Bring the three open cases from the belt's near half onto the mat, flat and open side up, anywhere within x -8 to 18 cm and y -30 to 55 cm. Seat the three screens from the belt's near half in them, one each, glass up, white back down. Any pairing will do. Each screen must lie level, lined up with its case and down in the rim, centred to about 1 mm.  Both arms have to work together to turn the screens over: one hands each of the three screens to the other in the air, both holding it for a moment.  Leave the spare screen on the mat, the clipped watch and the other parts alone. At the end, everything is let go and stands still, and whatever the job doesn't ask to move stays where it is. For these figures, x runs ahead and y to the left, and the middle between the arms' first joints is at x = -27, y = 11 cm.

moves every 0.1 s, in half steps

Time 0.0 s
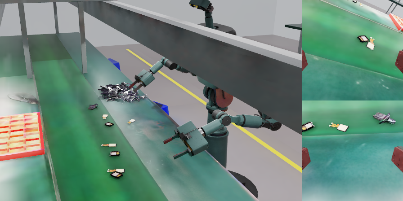C520 R472675794425560471467505594086e585661847 L520679595411536472460468586087e649668647

R492506480500508494467 L480506504503496492474
R485512459498514487467 L461512501504492482474
R471518420495528477481e386562390 L415516506512482466488
R457526392495540471495e358556336 L380526511516474453500
R450526383500546470500 L364524514518470449500
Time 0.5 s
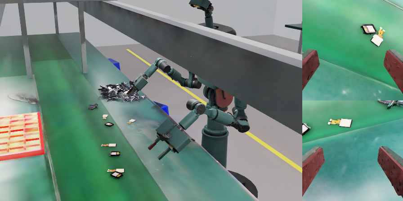C520 R466680781432572485489510599055e565673823 L503685598427560466442473577063e614673654

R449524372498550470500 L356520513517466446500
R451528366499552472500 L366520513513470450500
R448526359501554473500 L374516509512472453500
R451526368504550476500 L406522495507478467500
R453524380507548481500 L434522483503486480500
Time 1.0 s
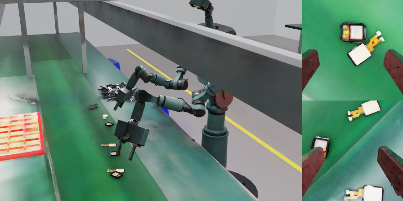C520 R451690745456588519546504588054e534660776 L469693602473588462416497554062e558650649

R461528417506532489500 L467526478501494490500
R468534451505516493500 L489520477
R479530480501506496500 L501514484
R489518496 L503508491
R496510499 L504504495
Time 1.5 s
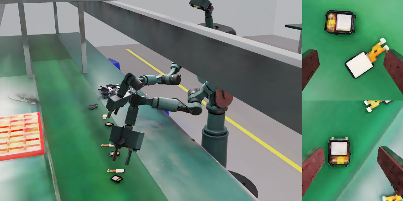C520 R444697737463589526557500582054e523650767 L466696599476589462415500553062e553646644

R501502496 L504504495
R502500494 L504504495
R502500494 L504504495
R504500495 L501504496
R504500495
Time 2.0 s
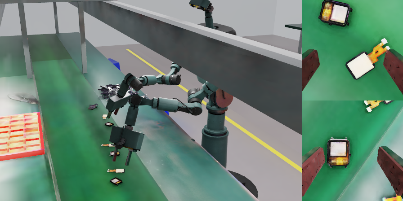C520 R444697737463589526557500582054e523650767 L466697599476589462415500553062e554647644

hold
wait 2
R495508496 L499500485491506507500
R492516493 L498500470485512514500
R486530491500502500500 L502510446471522522500
R481538487 L500514428462530529500
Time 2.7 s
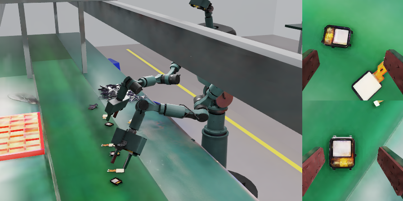C520 R442702735463589526557500582054e521649766 L465697590458578453423497564062e563655643

R481536489 L503524442469524521500
R483532494 L501524460481514512500
R487524500 L495516479491506507500
R490518503 L498514489
R495510502500502500477 L499506497
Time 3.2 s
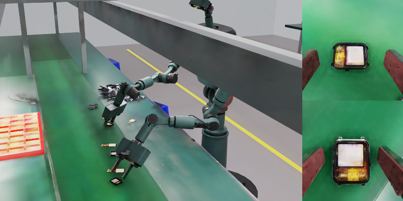C520 R439709734462589526557500582054e518647766 L465702583447567448429499571062e573663638

R500504500500502500477
R500502500500500500490
R500502500500500500494
R500500500500500500494
R498500499500500500494
R500500500500500500504
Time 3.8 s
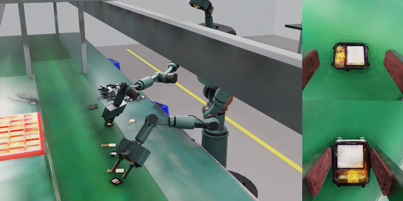C520 R439709734463589527558500581037e518647766 L465702582447567448429499571062e573663638

hold
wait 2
R501488498 L498506495
R503476497 L494512492
R519464494501488498500 L489518488499502497500
R534456488499478496500 L486522485
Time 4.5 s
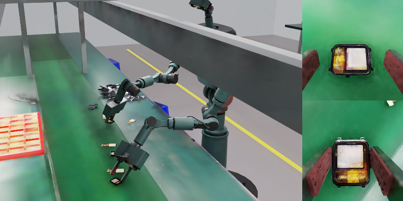C520 R441703733462589525553499585038e521649767 L463705581448567448430501571062e572663636

R570468482496450492500 L489518488
R603486479496424488500 L494514492
R622502479497412490500 L497508497500500500477
R627500475495404496500 L497504497500500500477
R627506475495404502500 L498500499500500500490
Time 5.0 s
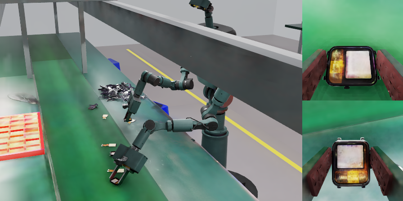C520 R469700726461592491477500597037e545663778 L462708579448567448430501571046e571662634

R622506477493408508500 L500498500500500500493
R592526485495436507500 L500500500500500500494
R555536489497460508500e498530586 L500500500500500500494
R523540493499480502500e465522568
R500542500502494501500
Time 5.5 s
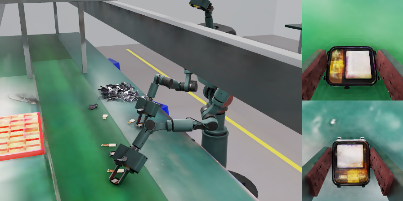C520 R485707723465589472437500577037e552671796 L461707579448567448430501571046e571662634

R496528499502500501515
R499514497500500500515e467504527
R500506500500500500506e468504525
hold
R501488503
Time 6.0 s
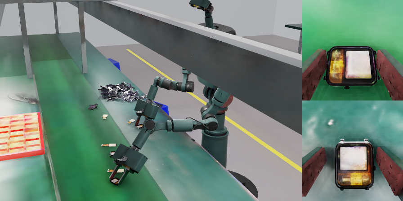C520 R485709722465589472437500577051e548672799 L461707579448567448430501571046e571662634

R503476503
R493462514492512493500e475500510
R480454527486526487500e470500513
R451468551475550474500
R429484564464572464500
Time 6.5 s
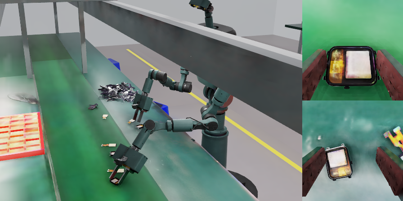C520 R478701730470590468463520591051e544671800 L461707579448567448430501571046e571662634

R419490573462580457500
R418492571461580455500
R419492569465578454500
R424492567470574453500
R421492568471576450500
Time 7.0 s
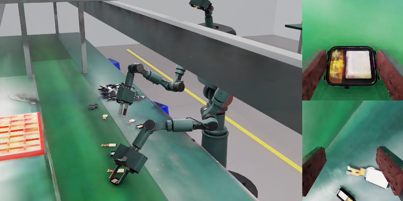C520 R457699750480588458547546575051e534669795 L461707579448567448430501571046e571662634

R415492572470580445500
R415490572473578444500
R416488570476578443500
R419492567479574444500
R423496562483566445500
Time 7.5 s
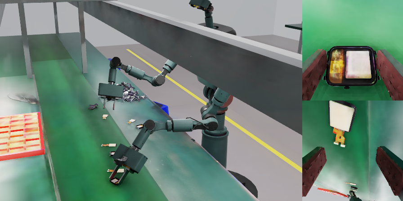C520 R435698768492585447599514508051e511661795 L461707579448567448430501571046e571662634

R449510537490544463500
R473522512496522482500
R491526497497510490500
R500522494e509510518 L500500500500500500504
R501512496e507510517 L500500500500500500490
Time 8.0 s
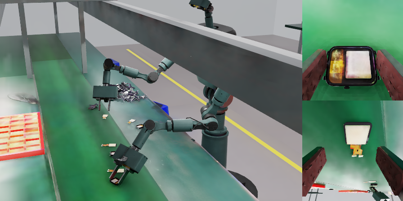C520 R429702770495583444600500491051e504658798 L461707579448567448430501571046e571662634

R504506501
L500500500500500500504
hold
hold
R501508496 L501488503
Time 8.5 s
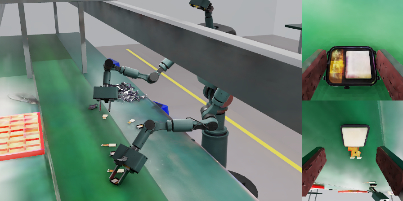C520 R430703770495583444600500492051e504658799 L461707579448567448430501571046e571662634

R503516492 L504476506
R504522489 L519466524501508498500
R503526486 L528454542503516497500
R502524488 L548474576507534492500
R503518492e510510514 L561492604507550487500
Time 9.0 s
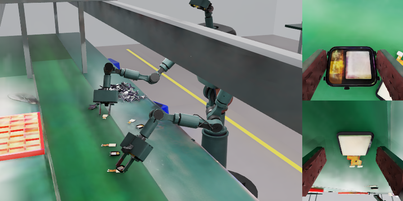C520 R430708767495583444600500491051e506659799 L469697591441570460445502584046e580667638

R502510494500502500475e507508515 L574506621507560487500
R503506499500500500475 L578504629507568492500
R500504500500500500488 L579508627506566496500
R500502500500500500495 L577510620505562498500
R500500500499500502495 L575506617504562501500
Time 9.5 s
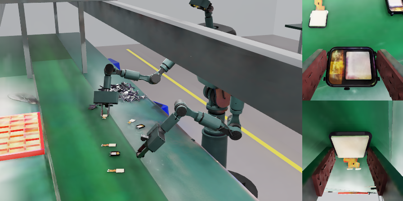C520 R431709767495583444600500491032e507660801 L489698624433574502504500600046e603675634

R497500501499500502495 L575506617502562505500
R499500502500500500505 L570506614505560510500
L567508610504556512500
Re501504515 L543526577502538507500
Re500504517 L519540549502522505500
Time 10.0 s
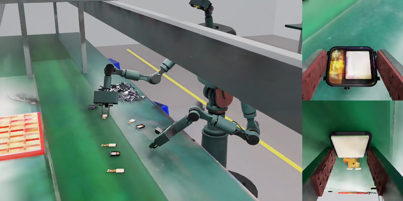C520 R431709766495583444600500491032e507661802 L503701651436568536549500587046e619675624

L504538525501510504500
L497536509
L494522504500500500514
L497510503500500500514
L499502502500500500506
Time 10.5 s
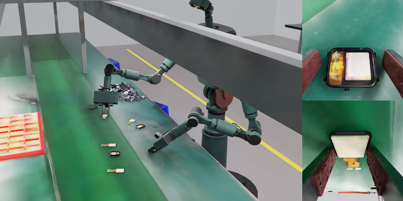C520 R431709767495582444600501491032e507661803 L503707653436567537551501586059e621675623

L500498500
L506478496
Re502502513 L511460493
Re501502515 L511464493
L508472494
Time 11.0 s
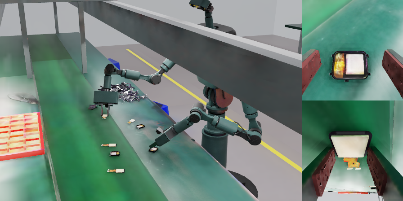C520 R431709767495583444600500491032e507661804 L505700652436567538551500586059e621675622

L505484498
hold
hold
hold
hold
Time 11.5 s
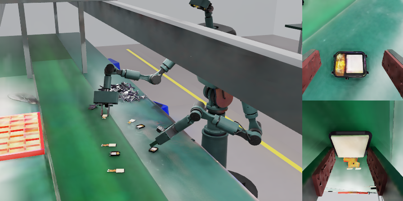C520 R431709767495582444600501491032e507661804 L505699652436567538551500586059e621675622

hold
hold
L480498497499494496494
L458496494499486491494
L417490488498472487500
L384488485496460482500
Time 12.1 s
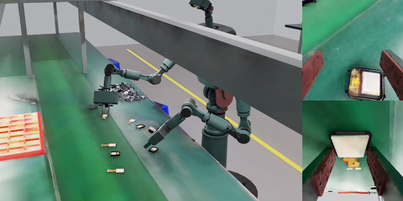C520 R431709767495582444600500491032e507661804 L493700649438574527536497593054e606674629

L365480485495456483500
L364480482495456483500
L374480484496458488500
L384484485495462490500
L412500484496474494500
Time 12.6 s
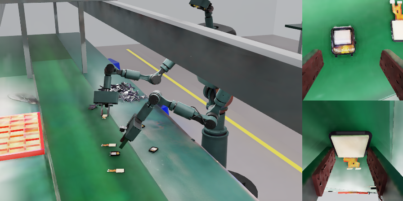C520 R431709767495583444600500491032e507661804 L461697645444583501499498600054e573663643

L436514488497484497500
L465522492498492499500
L486518493
L495508496
hold
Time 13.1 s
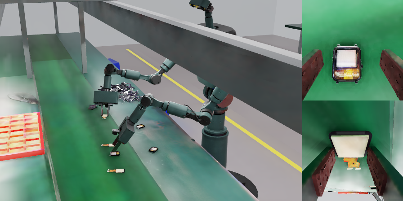C520 R431709767495583444600500491032e507661804 L455701644444583496493500600054e566659643

hold
hold
L501508498
L501514498
L499524496
L496530492
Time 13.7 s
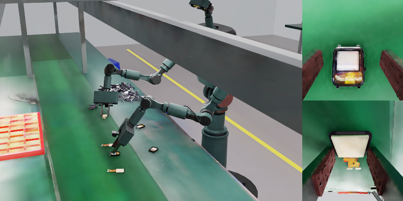C520 R431709767495583444600500491032e507661804 L454705643444583496493500600054e567659643

L496524492
L497514497
L499510497500500500477
L499506497500500500477
L498502499500500500490
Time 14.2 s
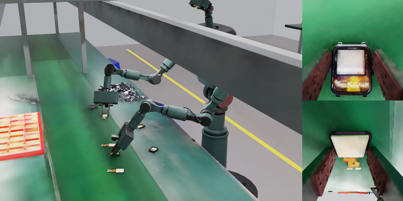C520 R431709767495583444600500491032e507661804 L454708642444583496493500600038e567660642

L500500500500500500494
L500500500500500500494
L500500500501500498494
L500500500501500498504
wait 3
L502488501
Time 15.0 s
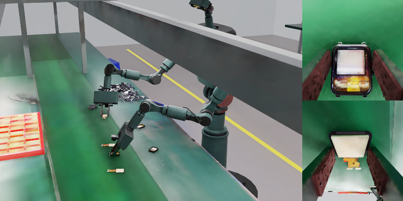C520 R431709767495582444600500491032e507661804 L454708641444583496493500600038e566659642

L506476502
L517462517499510497500
L529454533498522495500
L542470568498548489500
L557490598495570483500
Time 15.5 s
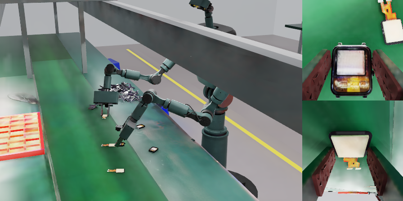C520 R431709767495583444600500491032e507661805 L461699652451586508520502598038e567660641

L565496618498584487500
L569498630500592489500
L568498626504590495500
Re500502513 L565496618509586499500
R499488502e499500515 L562500615511580504500
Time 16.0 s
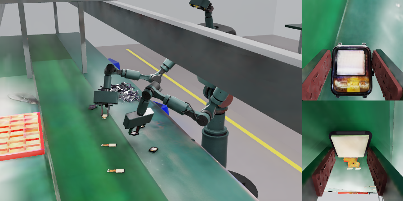C520 R431709767495583444600500491032e507661805 L479699686477588542587499550038e564658638

R500476506 L558502612514576507500
R512458496500490506500 L541520582513552507500
R523446483498480512500 L521534554509530505500
R548448449493456525500 L509538529504514501500
R570452421489434537500 L502534513
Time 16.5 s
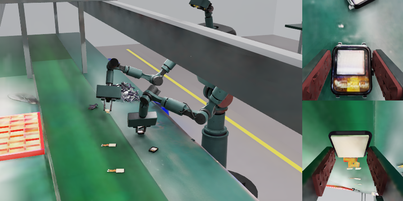C520 R436699763496581442599512509032e509662805 L487705701491584554599500517038e563657639

R582454406487428542500 L500522506500500500515
R583456402487428544500 L501510503500500500515
R586458401484428547500 L502502501500502500506
R585456403481428548500 L501496498
R582458406482434547500 L500476494501498498500
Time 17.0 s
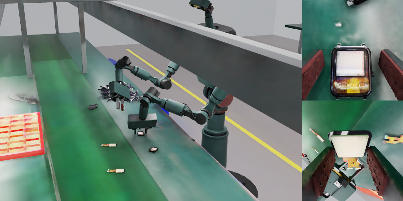C520 R459686735507572431550557565032e519666799 L487707702491583554599500517052e564658639

R581458408482438547500 L502458488503494497500
R584460406478436550500 L510444476513474488510
R588456399475434555500 L518434466523452476510
R588456399474436557500 L525438458534436463500
R587456401472438556500 L528438455544428454500
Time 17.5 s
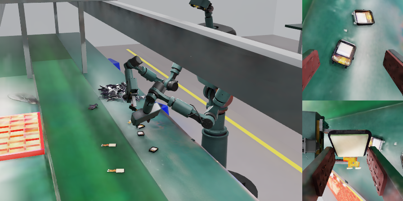C520 R480675709516562424473577557032e523666795 L490690694483573566581472552062e571663640

R590456400469440557500 L532440452548428447500
R589456402469442559500 L531438454549430445500
R583458408470448555500e432486555 L531438454552436442500
R576462416471454551500e333444622 L531440454555442441500
R560480443480466538500 L532436450559444434500
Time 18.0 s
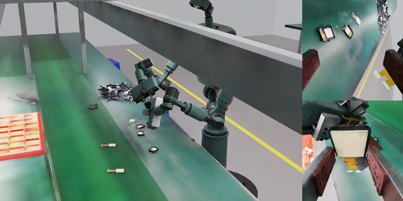C520 R501661683525549417418557509032e509660803 L500675680471550582509416554061e581666650

R539494467487478525500 L530430449567446428500
R523498483496488511500 L525436458563456435500
R508514503 L522436467559464440500
R506508502 L515460495539480461500
R504504501 L505478521520490479500
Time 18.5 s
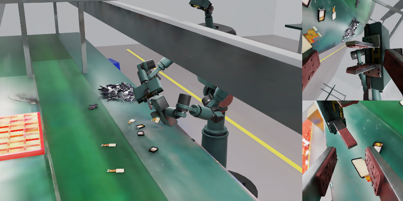C520 R505661680527550418413549501028e496650808 L505661673462526589453412505061e581662660

R506504502e486488510 L502490526510496491500
R500500500500500500500 L500500500500500500500
R500500500 L500500500500500500500
L499498504
R504502501 L499498504
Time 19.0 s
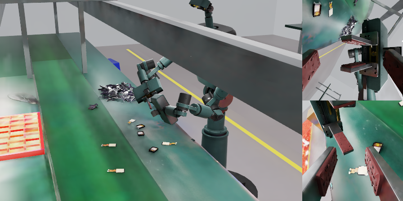C520 R505661680527550417413549501028e494649809 L505659675461523589450413501061e582661663

hold
hold
hold
L504512499487500508487
L510524497471500515487
L521548495444502527494
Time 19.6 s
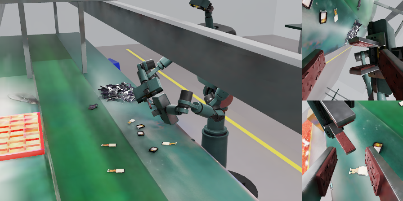C520 R505661680527549417413549501028e494649809 L507663675458534584459410516050e585663664

L527566495421504538500
L530576492412510535500
L534580493407518529500
L534576493412524522500
L535572491414528516500
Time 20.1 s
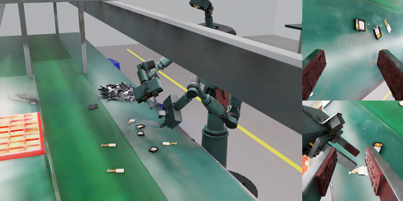C520 R505661680527549417413549501028e494648809 L513680673451572549489439579049e603671661

L531572490414532508500
L530574487414532504500
L522568493439524500500
L513560498465516498500e524502498
L506542496484508499500e526498516
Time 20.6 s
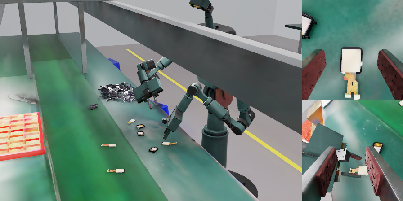C520 R505661680527549417413549501028e494648809 L520700671455589507514499599049e612675651

L504526499
L502512501
L500504500
hold
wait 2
L500508500
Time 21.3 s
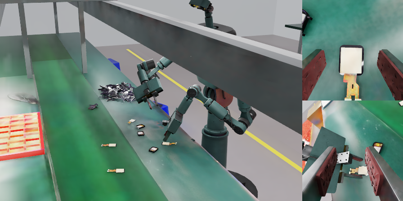C520 R505661680527549417413549501028e494648809 L519702671455589507514500599049e614675652

L500518500500502500500
L500526500500504500500
L500530500500506500500e522498510
L500526500e521496518
L500520500
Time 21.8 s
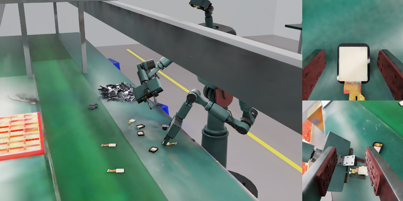C520 R505661680527549417413549501028e494648809 L519708670455589508517500599049e617675652

L500512500500500500477
L502506501500500500477
L504506499500500500490e511496512
L503500499500500500495e506496513
L502500501500500500495
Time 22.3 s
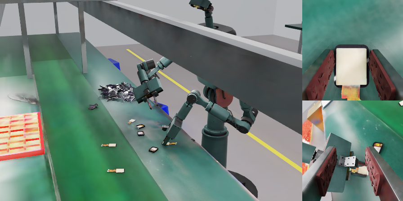C520 R505661680527549417413549501028e494648809 L519709671454589508517499599032e618674654

L500500500500500500495
L500500500500500500505
hold
R500500500501500498514 L503488499
L504476499
R499500502501510485525 L501454503509498505500
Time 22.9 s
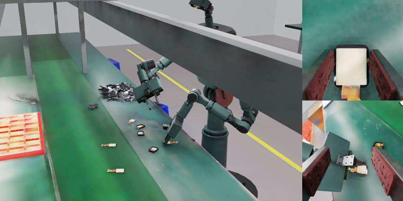C520 R505661680527549417413550501042e494648809 L520707670455589508517500599032e618674654

R499500504503518473520 L497436503516498510500e505492529
R497500509505532449507 L486428510534496518500e519492526
R495500513507546426500 L476426515550494528500
R497504516507548418500 L473430516554496527500
R497502516505548413500 L474432514555498525500
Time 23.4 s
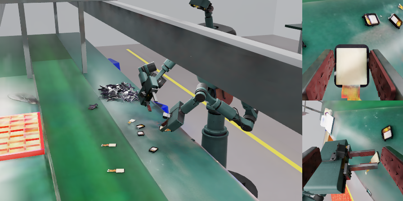C520 R504662684521539411466589531061e507659814 L515686673437568538517465592032e623673656

R497500516504544410500 L472432514553500523500
R499500516502542410500 L472432514553502523500
R497502516500540403500e600546499 L470426513558504522500
R499502516498538397500e604540492 L470424513563506520500
R498498512497534406500 L473430512557508518500
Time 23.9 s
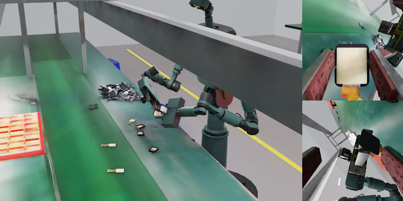C520 R503662688513524404560575527062e529670815 L507668678430525567531426560032e625674648

R497502508496528414500 L473434510554508517500
R504500489496516444500 L482450509538508513500
R509498469498508470500 L489466502525506509500
R508498471500504487500 L493484502512502502500
R508496477 L496496499
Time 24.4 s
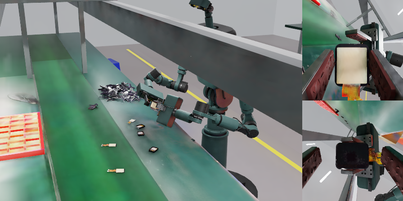C520 R504661684509517402586548516062e540672810 L504658680433501574540417538032e622675643

R504498489
R501500496
hold
hold
hold
R501496496499500497491
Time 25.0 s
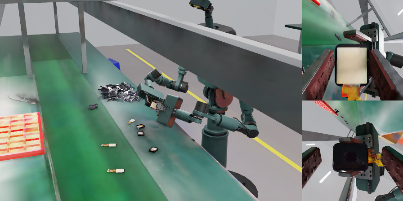C520 R504661683509517402586548516059e540672809 L504658680433501574540416538032e622675643

R505494493500500500491
R506494489
R505492485
R504494489498500499481
R502498494498500499481
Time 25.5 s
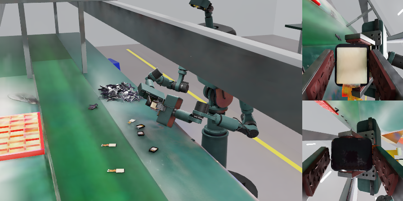C520 R505659680509517402586548516042e540672806 L504658679432501574540416538032e622675643

R501500498501500498492
R501500498501500498495
R500500500500500500495
R500500500500500500495
R500500500500500500505
hold
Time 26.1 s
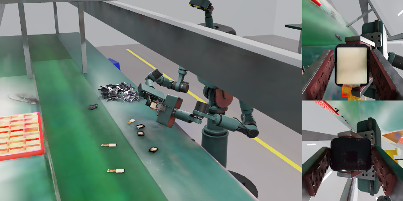C520 R505659680508517402587548516040e540672806 L504658679432501574539416538032e622675643

L500500500499500502516
L500500500499500502516
L500500500500500500507
hold
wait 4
R499502504 L501500496
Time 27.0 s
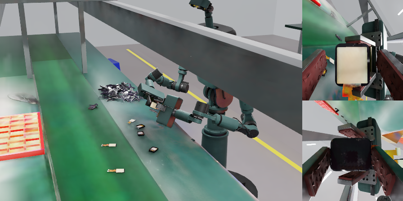C520 R505659680509517402587548516040e540672806 L504658679432501574540417538048e622675642

R498502506 L503498491
R492514523510498501500 L508492471
R486526540523498502500 L512490453498500499500
R484542547543496504500 L485510457481492493500
R482554551561494508500 L457530466468486489500
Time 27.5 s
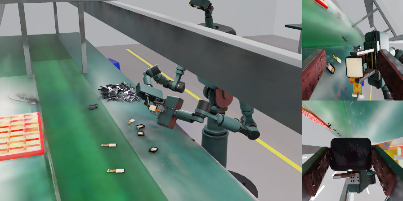C520 R503667689511540409586542529040e532670807 L502659670430510570535419547048e619675639

R479560554571494510500 L421550483452482485500
R478564556579494511500 L396570495439480481500
R479562554577494510500e421446428 L390572500435482479500
R480556552575492509500e437442421 L387570501434484477500
R482558553578492508500 L387568501435486475500
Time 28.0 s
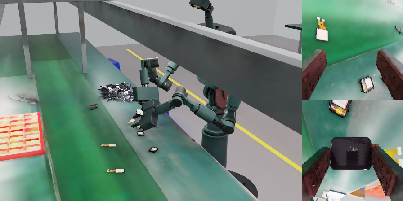C520 R498684704510591460580516557040e512658792 L475680669428558538511455588048e593671649

R480560557580492509500 L387566501435488473500
R481558555573492509500 L396562500442492471500
R480554550568492507500e510452417 L408558497448494473500
R482544540542496506500e522482450 L432550495465496484500
R486534529520498505500 L451548496479498488500
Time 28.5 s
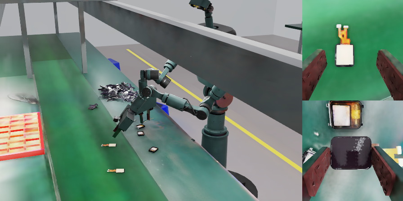C520 R494697716505599514576488564040e509646774 L453695670442581504499495600048e565656654

R489524519508500503500 L474534495489498494500
R491516514 L491520497
R496506505 L496508499
Re511508500
Re511508500
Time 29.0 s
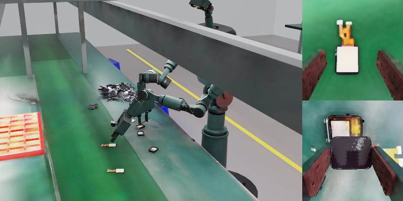C520 R491701720503598517577486563040e510647775 L451702669445583499498500600048e562653653

hold
hold
hold
R487516514499500508500 L498510499
R473534529499500515500 L497518497
R483528519500500511500 L496524494
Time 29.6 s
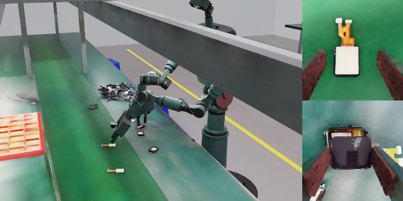C520 R489704723499599517577490563040e510650778 L450703669445583499498500600048e562653653

R495518507500500506500 L496530492
R498508499496500505500 L498526495
R493504495e513510500 L497520497
R493502495495500507500e518514502 L497510497502500501479
R497502497494500511500 L499504497502500501479
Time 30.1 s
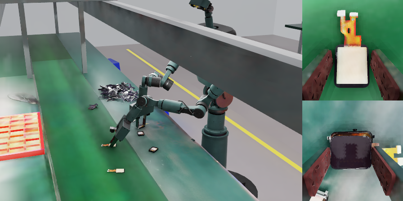C520 R487707723492599514578497563040e513653780 L449709667444583499498500600034e561653651

R496502505497500509500 L500502500500500500491
R490502511500500511500 L500502500500500500495
R493502508502500507500 L502502501500500500495
L500500500500500500495
L500500500500500500505
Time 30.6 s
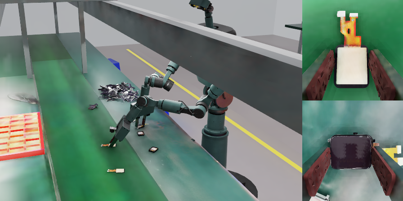C520 R486707723486598513578502563040e514655782 L449709667444583499498500600032e561654651

hold
R500500500500500500514
R500500500500500500512
hold
hold
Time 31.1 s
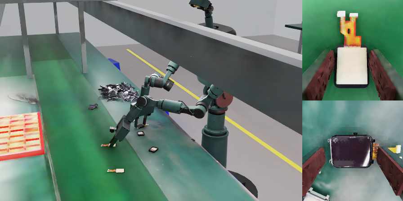C520 R486707724486598514578502563053e514655782 L449709667444583499498500600032e561654651

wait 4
R500498500
R500496500
R501486496504502501500
R504478495507504505500
R504478495505504504500
R504482495504502501500
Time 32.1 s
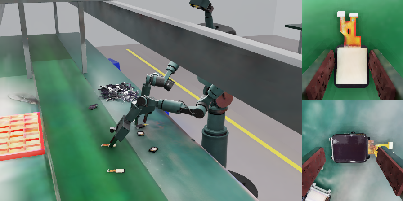C520 R487703723485597518579501561053e514653779 L449709667444583499498500600032e561654651

R501492496
hold
hold
hold
L502488501
L506474500
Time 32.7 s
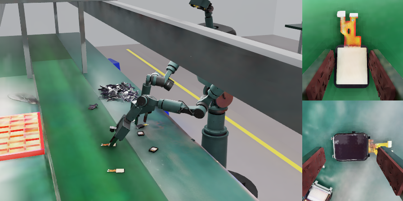C520 R487703723485597518579501561053e514652778 L449707666444583499498500600032e563654652

L513460505502500505500
L518450508507498511500
R500490500 L527456514517494519500
R498480499498500499500 L533464520523494525500
R494466487480494491509 L538464526530494530500
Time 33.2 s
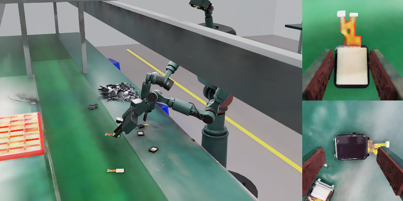C520 R487700722486598515578502562055e513653780 L455695671430571509496484599032e576663654

R489456477464490483509e493516532 L539466528533492533500
R483458471447488477500e498528548 L541468527535494533500
R483464462435486473500 L543466528536496532500
R481466464431484472500 L539466526534498529500
R478462460425484472500 L537470528535500527500
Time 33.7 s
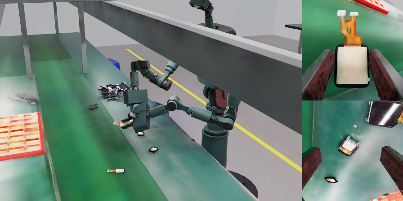C520 R482689712510591460571522567061e512659792 L465684678412541524501453588032e600671656

R479462463428486475500 L536470525535500527500
R481462464430488476500 L538468526535502527500
R479460463426488474500 L539466526537504528500
R480456461424488476500 L539462526537506528500
R482460462431490478500e503500480 L539464526538508526500
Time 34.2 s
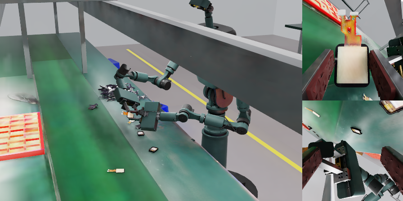C520 R477679702534541415570549552061e514663799 L475673685407506536521428566032e614675651

R488464462441494481500 L538464524536510525500
R503468461460496488500 L524476515524508517500
R515480458479498493500 L516488510514504509500
R515488469492500497500 L507492505507502505500
R512494483
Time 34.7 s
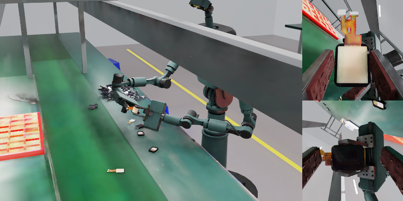C520 R478673693539515409573555540061e515662793 L480669688409489540532421552032e617676643

R506498494
hold
hold
hold
R503498497500500500492
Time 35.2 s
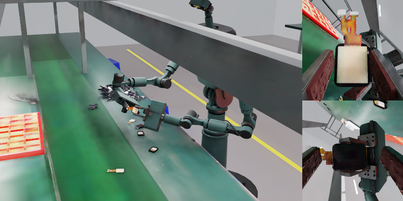C520 R479672692539515409573555540059e515662792 L480669688409489540532421552032e617676643

R504496495500500500492
R505494491
R508490488
R510492491
R507496492
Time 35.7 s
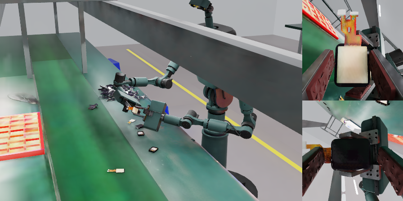C520 R480670690539515409573555540055e516662791 L480669688409489540532421552032e617676642

R505500493500500500480
R501500496500500500480
R500500500500500500492
R500500500500500500495
R500500500500500500495
R500500500500500500495
R500500500500500500505
hold
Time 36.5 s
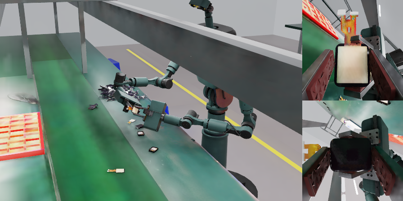C520 R481670690538515409573555540040e517662791 L480669688409489540532421552032e617676642

L500500500500500500516
L500500500500500500516
L500500500500500500507
hold
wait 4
R499500502 L503498497
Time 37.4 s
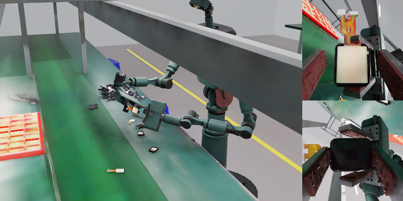C520 R481670690538515409573555540040e517662791 L480669688409489540532421552048e618676642

R497502503 L505498493
R495510515506498508500 L517494476
R493520525511498517500 L530490464
R510538527529494540500 L541508451477502492513
R527552524544490562500 L545524437455504484513
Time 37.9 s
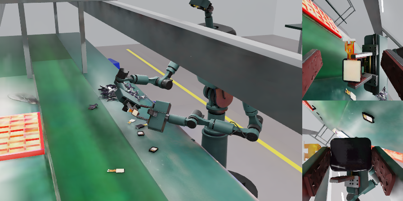C520 R480675694537531412563561548040e516663794 L485668681409494541531423556057e623676635

R535550521548484568500 L545546431433510474500
R538552520553478567500 L547566427414518468500
R540554518557472562500 L544566429411526469500
R540552520558468558500 L539560431418532469500
R534552518557466554500 L538562433424540469500
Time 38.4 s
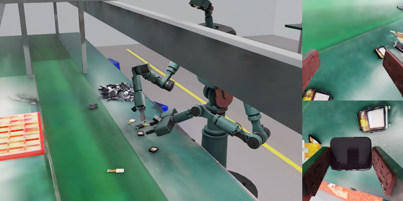C520 R492692700514588456506544590040e515659790 L499686661427555541534478591060e615669601

R531550515558466548500 L536564432430544471500
R508542507542478532500 L521556452454530480500
R489536500526488517500e508480460 L508548471474518489500e479492495
R485524499512496508500e510492476 L503534491489508496500e507516523
R490514499505500504500 L502524501
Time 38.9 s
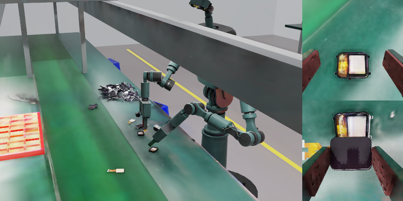C520 R493701701499599484486516598040e515653779 L504699652444576533551500586060e603661587

R494506500 L500512500
L500504500
hold
hold
R484514492502500505500 L498508499
R465528484507500509500 L498514499
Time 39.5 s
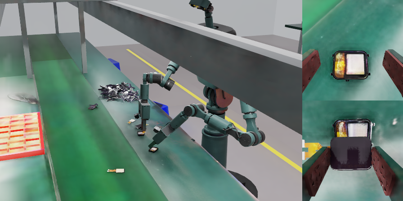C520 R490704700496599486485513598040e515653778 L504701653444576534551500586060e604662588

R477524488506500506500 L498524499
R493514495503500503500 L496532499e515516524
R498508506504500501500 L498528499e516518527
R498504512506500502500 L501518504
R497502508509500503500e514496484 L499510502501500498478
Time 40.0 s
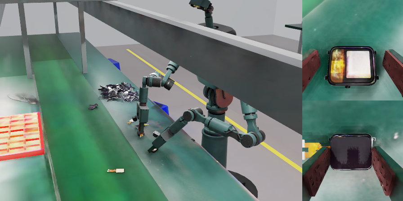C520 R487706700492599491484508598040e514651775 L503707652444576534551500586054e607665592

R499502504513500505500e516490472 L500504500501500498478
R494500500510500508500 L500502500500500500491e506508513
R488500498505500510500 L500500500500500500493e510510514
R492500497502500507500 L500500500502500501493
L500500500500500500494
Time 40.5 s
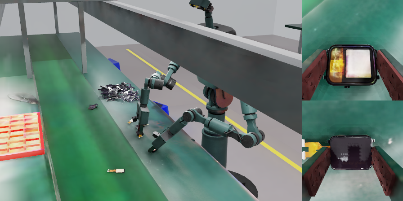C520 R486707700487599497484501599040e516649771 L503708652444576534552500586046e607666594

L500500500500500500504
hold
hold
L503488499
L505476498
L511462512500502500500
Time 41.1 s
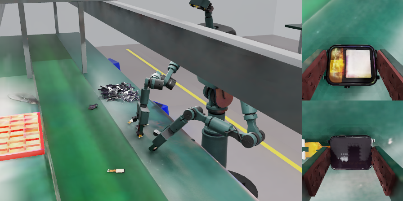C520 R486707700487599497484501599040e517649771 L504704653444576534552500586046e607666595

L514454528500504500500
L514470570500510500500
L513486608500514500500e476536587
L511492627500516500500e478542611
Re512504496 L511496637501516498500
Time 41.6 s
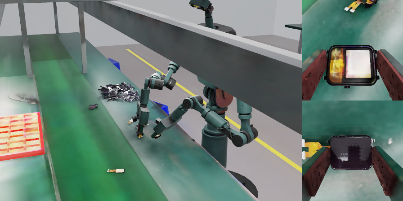C520 R486707700487599497484501599040e517649771 L507698673448576539560500580046e602671608

Re514506496 L509496632500516500500
L510496624502516501500e491518611
L510496630502518501500e498514626
L513498638503516499500
L512496636502516501500
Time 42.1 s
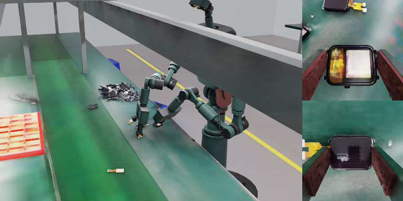C520 R486706700486599497484501599040e518649771 L510699708455576547572500569046e596674635

L510498630501516503500e498490608
L504516599502512501500e516490599
L500534568503506499500
L496534537
L495536515e525496538
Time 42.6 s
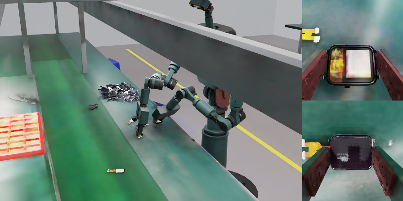C520 R486706700486599497484501599040e518649770 L511705732459576551578500562046e597672654

Re512504496 L495524507500502500514e532494547
Re513504494 L500512506501500498514
L499504502500498500506
Le521494531
L503486497e526490541
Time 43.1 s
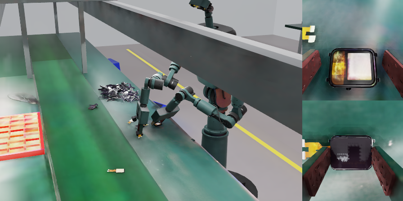C520 R486706700486599497484501599040e519650770 L510707732459576551578501562059e602671661

L506472494
L515462469
L524460445e532502507
L528476414e544506496
L532492390501498498500
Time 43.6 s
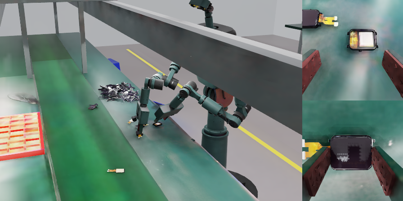C520 R486706700486599497484501599040e520650770 L515698717458575551578500563059e610671663

R500500500500500500514 L507498382499488496489
R500500500500500500512 L480496381498482493489
L457496379496476492495
Re512504496 L442496380496472494500e460498492
Re512504496 L440496381496470494500e455496490
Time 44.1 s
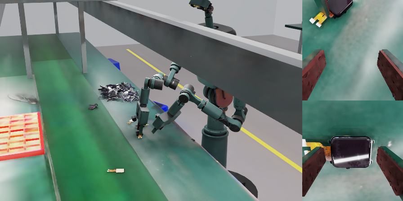C520 R485706700486599497484501599053e521650770 L507698684454580539563498578049e606673655

R502498501 L438494379496470494500
R504488501498500506500 L438494381498470495500
R506480502497500509500 L438494381497470497500
R508482503497498509500 L438494379497470497500
R505486504499498508500 L440494381499470497500
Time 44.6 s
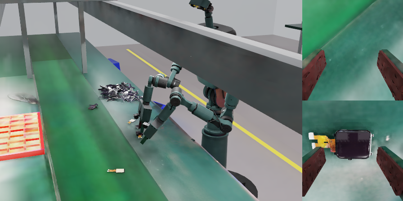C520 R487703700481598495483502599053e522652771 L492697655450583525541498591049e593671650

R501492503 L437492376498470499500
L437492376498470499500
L440494386498470499500
L443492391497472501500
L444496387497472503500
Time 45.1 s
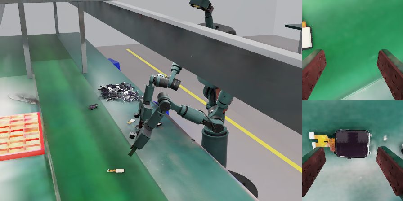C520 R487702700479598495483501599053e523652771 L476697621446584507511499599049e579666639

L444498387497472503500
L456514419499482502500
L465524448499488502500
L480526472500494500500
L489518488
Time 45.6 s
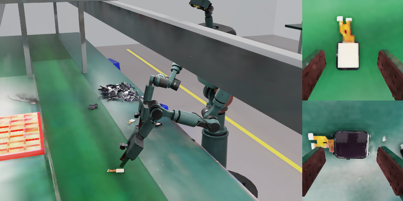C520 R487702700479598495483501599053e523652771 L467701605445583499498500600049e572663632

L495508496
hold
hold
hold
R500490500 L498508499
R500478500 L496516499
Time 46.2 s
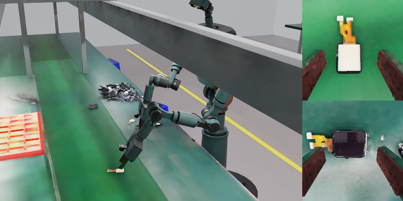C520 R487702701479598496483501599053e523652771 L466703605444583499498500600049e572663631

R501474498 L492524497
R500476500 L491530495500498500500
R500486500 L493524495
L495518496
L496510499500500500477
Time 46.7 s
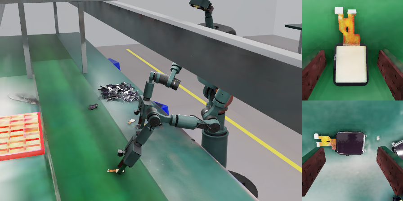C520 R487697701479598496483501599053e522651770 L464709604444583499498500600043e572663630

L498502499500500500478
L500502500500500500490
L500500500500500500494
L500500500500500500495
L501500498500500500495
L500500500500500500505
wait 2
L503488499
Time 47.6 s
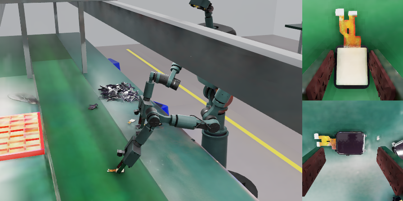C520 R487697701479598496483501599053e522651770 L463709604444583499498500600032e572662630

L506476500
L513458517506500506500
L519446532513500511500
R498492493482512496509 L523448563529502521500
R496484486467522493509 L527450592541502527500
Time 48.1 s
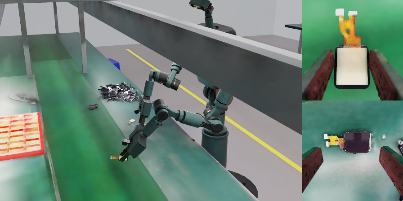C520 R487695699481597487489510599059e524654772 L468696613434575511499484599032e578666636

R494474481445534481500 L533454611551504530500
R493462472425546472500 L536452621556506534500
R493456470419550459500 L538454621559508531500
R492452468415548447500 L537450623560510529500
R492452470420540438500e576530518 L536450616558512527500
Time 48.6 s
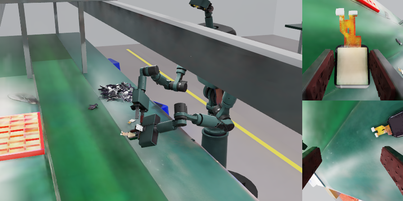C520 R485684691495571430542565564061e536666785 L477682646420537548518438577032e594670651

R493456472426532434500e565516502 L534454609555514524500
R495452466428524428500 L533454605552516520500
R495452466431516425500 L530454602550518520500e536502519
R499462460451508447500 L522466576539514516500e524502510
R503476456473502469500 L516478550526510509500
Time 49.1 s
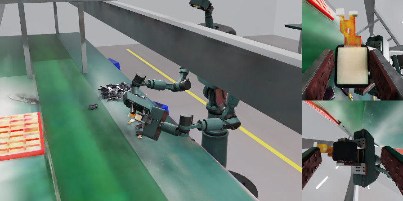C520 R485674681508521403585550518061e545667783 L484671670425497566539418541032e602671658

R507486462488500485500 L508488526513504505500
R505494472 L502496507
R503498484
R501500496
hold
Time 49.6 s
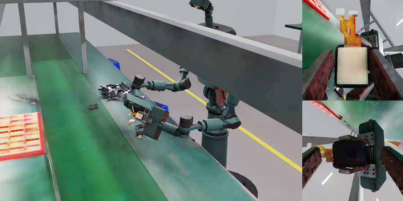C520 R485672677509517402587547516061e544666780 L485670672426494567540417538032e603670659

hold
R501498496500500500492
R501496490500500500492
R503494484
R504494482
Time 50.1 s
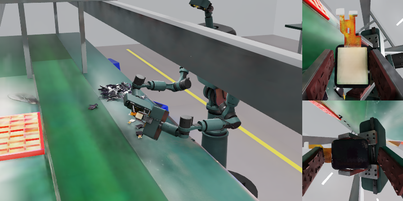C520 R486672675509517402587547516055e544665779 L485670672426494567540417538032e603670659

R503496486500500500480
R501498492500500500480
R501500498500500500492
R500500500500500500495
R500500500500500500495
R500500500500500500495
R500500500500500500505
hold
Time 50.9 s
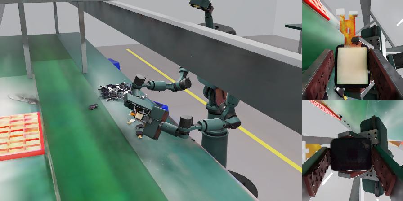C520 R486671673509517402587547516040e544665778 L485670672426494567540417538032e603670659

L500500500500500500516
L500500500500500500516
L500500500501500498507
hold
hold
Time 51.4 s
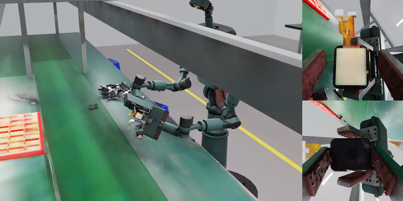C520 R486671673509517402587547516040e544665779 L485670672426494567540416537048e603670658

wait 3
R499500504 L502500494
R497502508 L504498489
R503512527510498501500 L511490470
R508518545521498501500 L518486449
R528532567545496503500 L514490454
R546544580568492505500 L509494467
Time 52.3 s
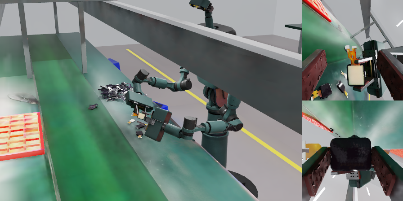C520 R489675682511535407586543526040e545666782 L488668663425495566540416538048e604672654

R551544579574490507500 L505496485
R552540575573490509500 L502498494
R555540580576492507500
R555542585580492507500
R557542586580490507500
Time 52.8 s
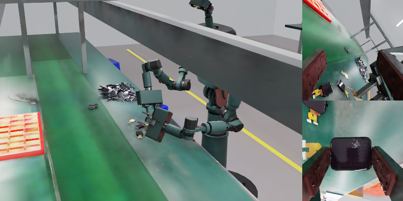C520 R506688707514592462581512558040e540663778 L488668661426495567540416538048e604672653

R557542586580490507500
R553540580574492507500
R546538575568492507500
R523534557542494506500
R501528539516498508500
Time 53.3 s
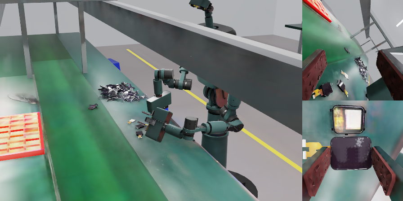C520 R516698725509598517577483562040e540659771 L488668661426495567540416538048e604672653

R496522524504500506500e514512515
R493516513e511510512
R498508506
hold
hold
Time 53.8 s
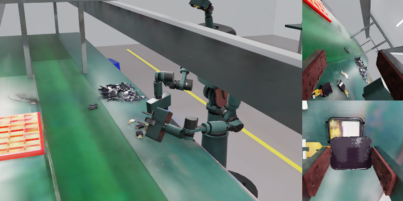C520 R515701728507598518577484562040e542661774 L488668661426495567540416538048e604672653

hold
R491522514499502508500
R482542528499504515500
R488534521499502510500
R497520508495500507500
R496510499495500507500
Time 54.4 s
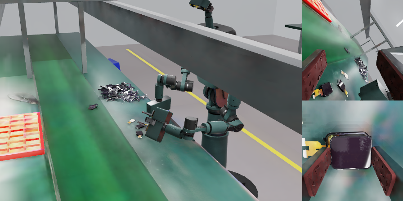C520 R513707731498599515579492561040e544664781 L488668661426495567540416538048e604672653

R493504495496500505500
R493502495493500508500
R493504495490500509500
R492504504497500509500
R488504509502500511500
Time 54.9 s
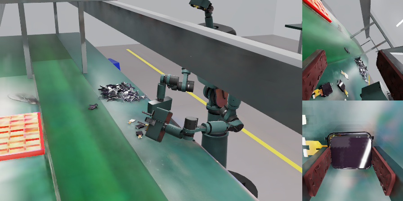C520 R513707731493599511579499562040e546666784 L488668661426495567540416538048e604672653

R490504505502500507500
R493504502
R495504502
R495504502
R493504502
R493504502
R494504504
R493504502
R495504502
R494504504
R493504502
R493504502
R495504502
R492504504
R492504506
R491504507
R491504507
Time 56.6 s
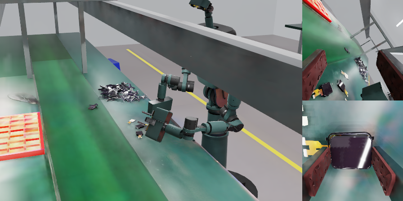C520 R512707731490599510579501562040e546666784 L488668661426495567540416538048e604672653

R491504507
R493504508
R494504506
R494504504
R494504504
R494502504
R494502504
R494504504
R494504504
R494504506
R494504504
R494504504
R494502504
R494504504
R494504504
R494504506
R494504506
R492504506
R491502507
R490504509
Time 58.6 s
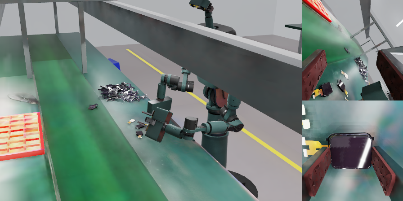C520 R512707731490599510579502562040e546666785 L488668661426495567540416538048e604672653

R492502506
R500500500500500500500
R500500500500500500500
R497508503
R504502495
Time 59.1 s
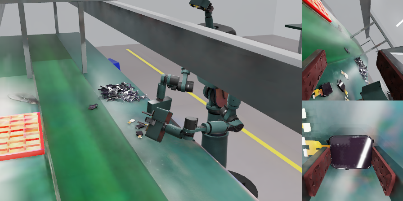C520 R511707732489599511579502562040e545666785 L488668661426495567540416538048e604672653

R503500499
R509502493
R506502494
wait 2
R503502497
R503490497
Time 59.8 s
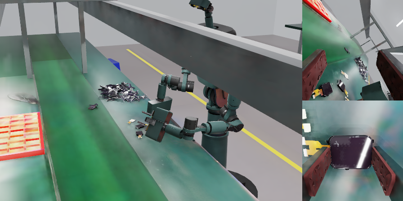C520 R511707732489599512579502561040e546666784 L488668661426495567540416538048e604672653

R503478497
R515462480496502486500
R528450461495504473500
R522470467492504474500
R512496483491502482500
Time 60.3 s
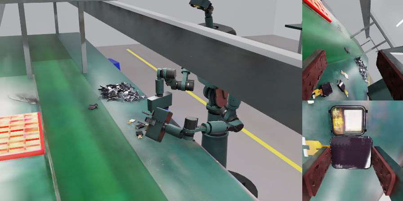C520 R516699726505600507580492560040e545662777 L488668661426495567540416538048e604672653

R502510501494502492500
R494514511497500501500
R495510507
hold
hold
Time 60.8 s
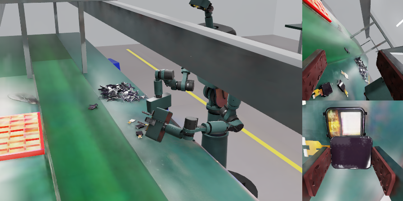C520 R516702727506600506580492560040e545664779 L488668661426495567540416538048e604672653

hold
R485512518496500501500
R471524534494498500500
R478524526495500502500
R493516508494500506500
R496510501495500507500
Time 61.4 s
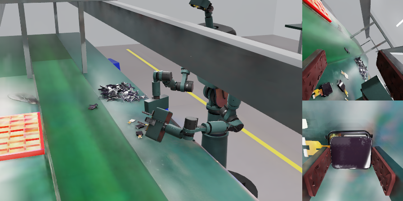C520 R512706731503600500580497561040e545667786 L488668661426495567540416538048e604672653

R493504495496500505500
R495502496495500507500
R496502499492500510500
R494502504496500511500
R490502511502500511500
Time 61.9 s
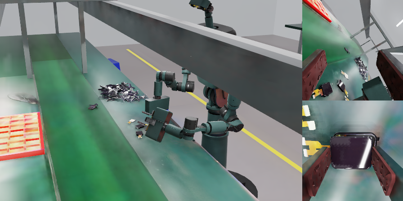C520 R510706731496600496579505561040e547668789 L488668661426495567540416538048e604672653

R494500506502500505500
R499500502
hold
hold
R503494497501500498500
R506486494500500494500
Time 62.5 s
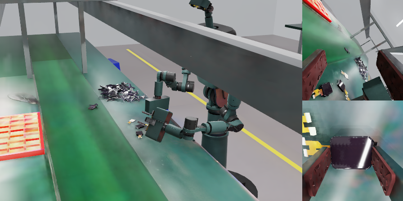C520 R510706732494600498579506561040e546668789 L488668661426495567540416538048e604672653

R526466475502502477500
R540452459502502463500
R530468468498500470500
R515490486495500483500
R501506503498500495500
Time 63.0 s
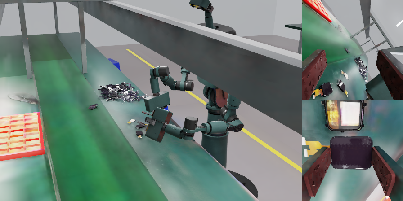C520 R516699726516599497579489560040e544664779 L488668661426495567540416538048e604672653

R495512509
R495508507
hold
hold
hold
R485518518494508504500
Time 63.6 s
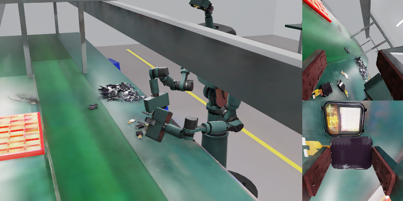C520 R515701727515599496580490559040e544665780 L488668661426495567540416538048e604672653

R468536536491514507500
R479532529493510508500
R495518509495502507500
R496508499496500505500
R493504495496500505500
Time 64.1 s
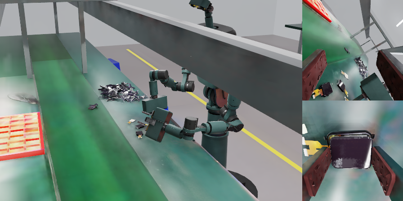C520 R511706731509599490583498555040e547668788 L488668661426495567540416538048e604672653

R495504496495500509500
R496502499492500512500
R494502506498500512500
R490502511503500510500
R494500506
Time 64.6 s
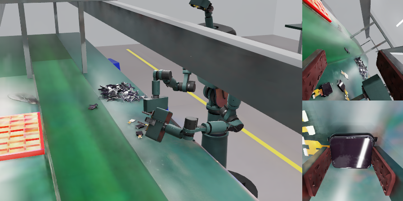C520 R509707731500599487583507556040e549670792 L488668661426495567540416538048e604672653

hold
hold
hold
R500500500502500501514
R500500500500500500512
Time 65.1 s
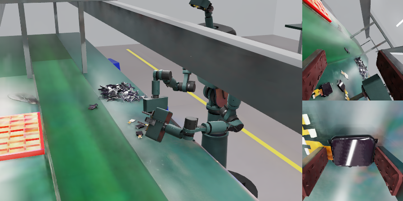C520 R509707732500599487583508556048e549670792 L488668661426495567540416538048e604672653

hold
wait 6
R500498500502500501500
R503488497507500505500
R506478496509500505500
R505478493507500505500
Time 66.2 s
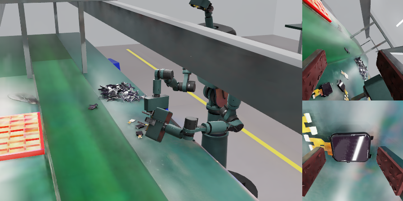C520 R510705732498600491583507556053e549669790 L488668661426495567540416538048e604672653

R502484494505500504500
R501492498
hold
hold
hold
R500488500
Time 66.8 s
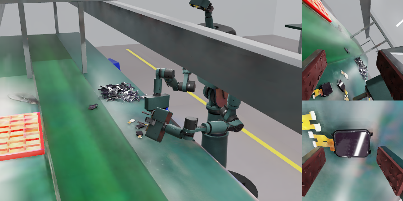C520 R510703731496600493583507556053e548668788 L488668661426495567540416538048e604672653

R502474501
R502456501
R500442500
R500452500
R500468500
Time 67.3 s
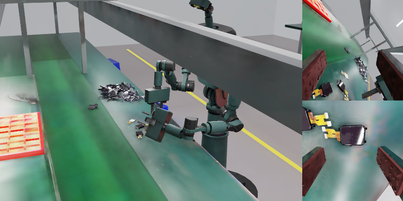C520 R510691732496600494582507556053e546666783 L488668661426495567540416538048e604672653

R500484500
R500494500
hold
hold
hold
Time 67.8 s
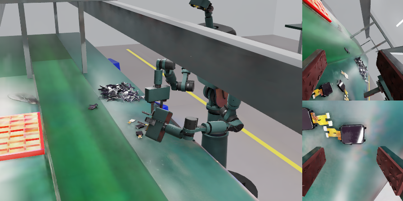C520 R510690732496600494582507556053e546665782 L488668661426495567540416538048e604672653

hold
hold
hold
hold
hold
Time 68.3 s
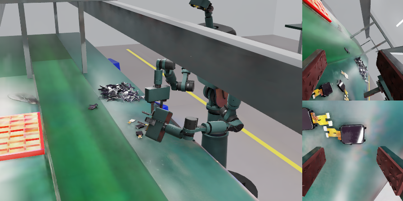C520 R510690732496600494582507556053e546665782 L488668661426495567540416538048e604672653

hold
hold
hold
hold
hold
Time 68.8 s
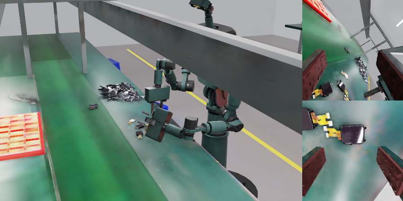C520 R510690732496600494582507556053e546665782 L488668661426495567540416538048e604672653

done
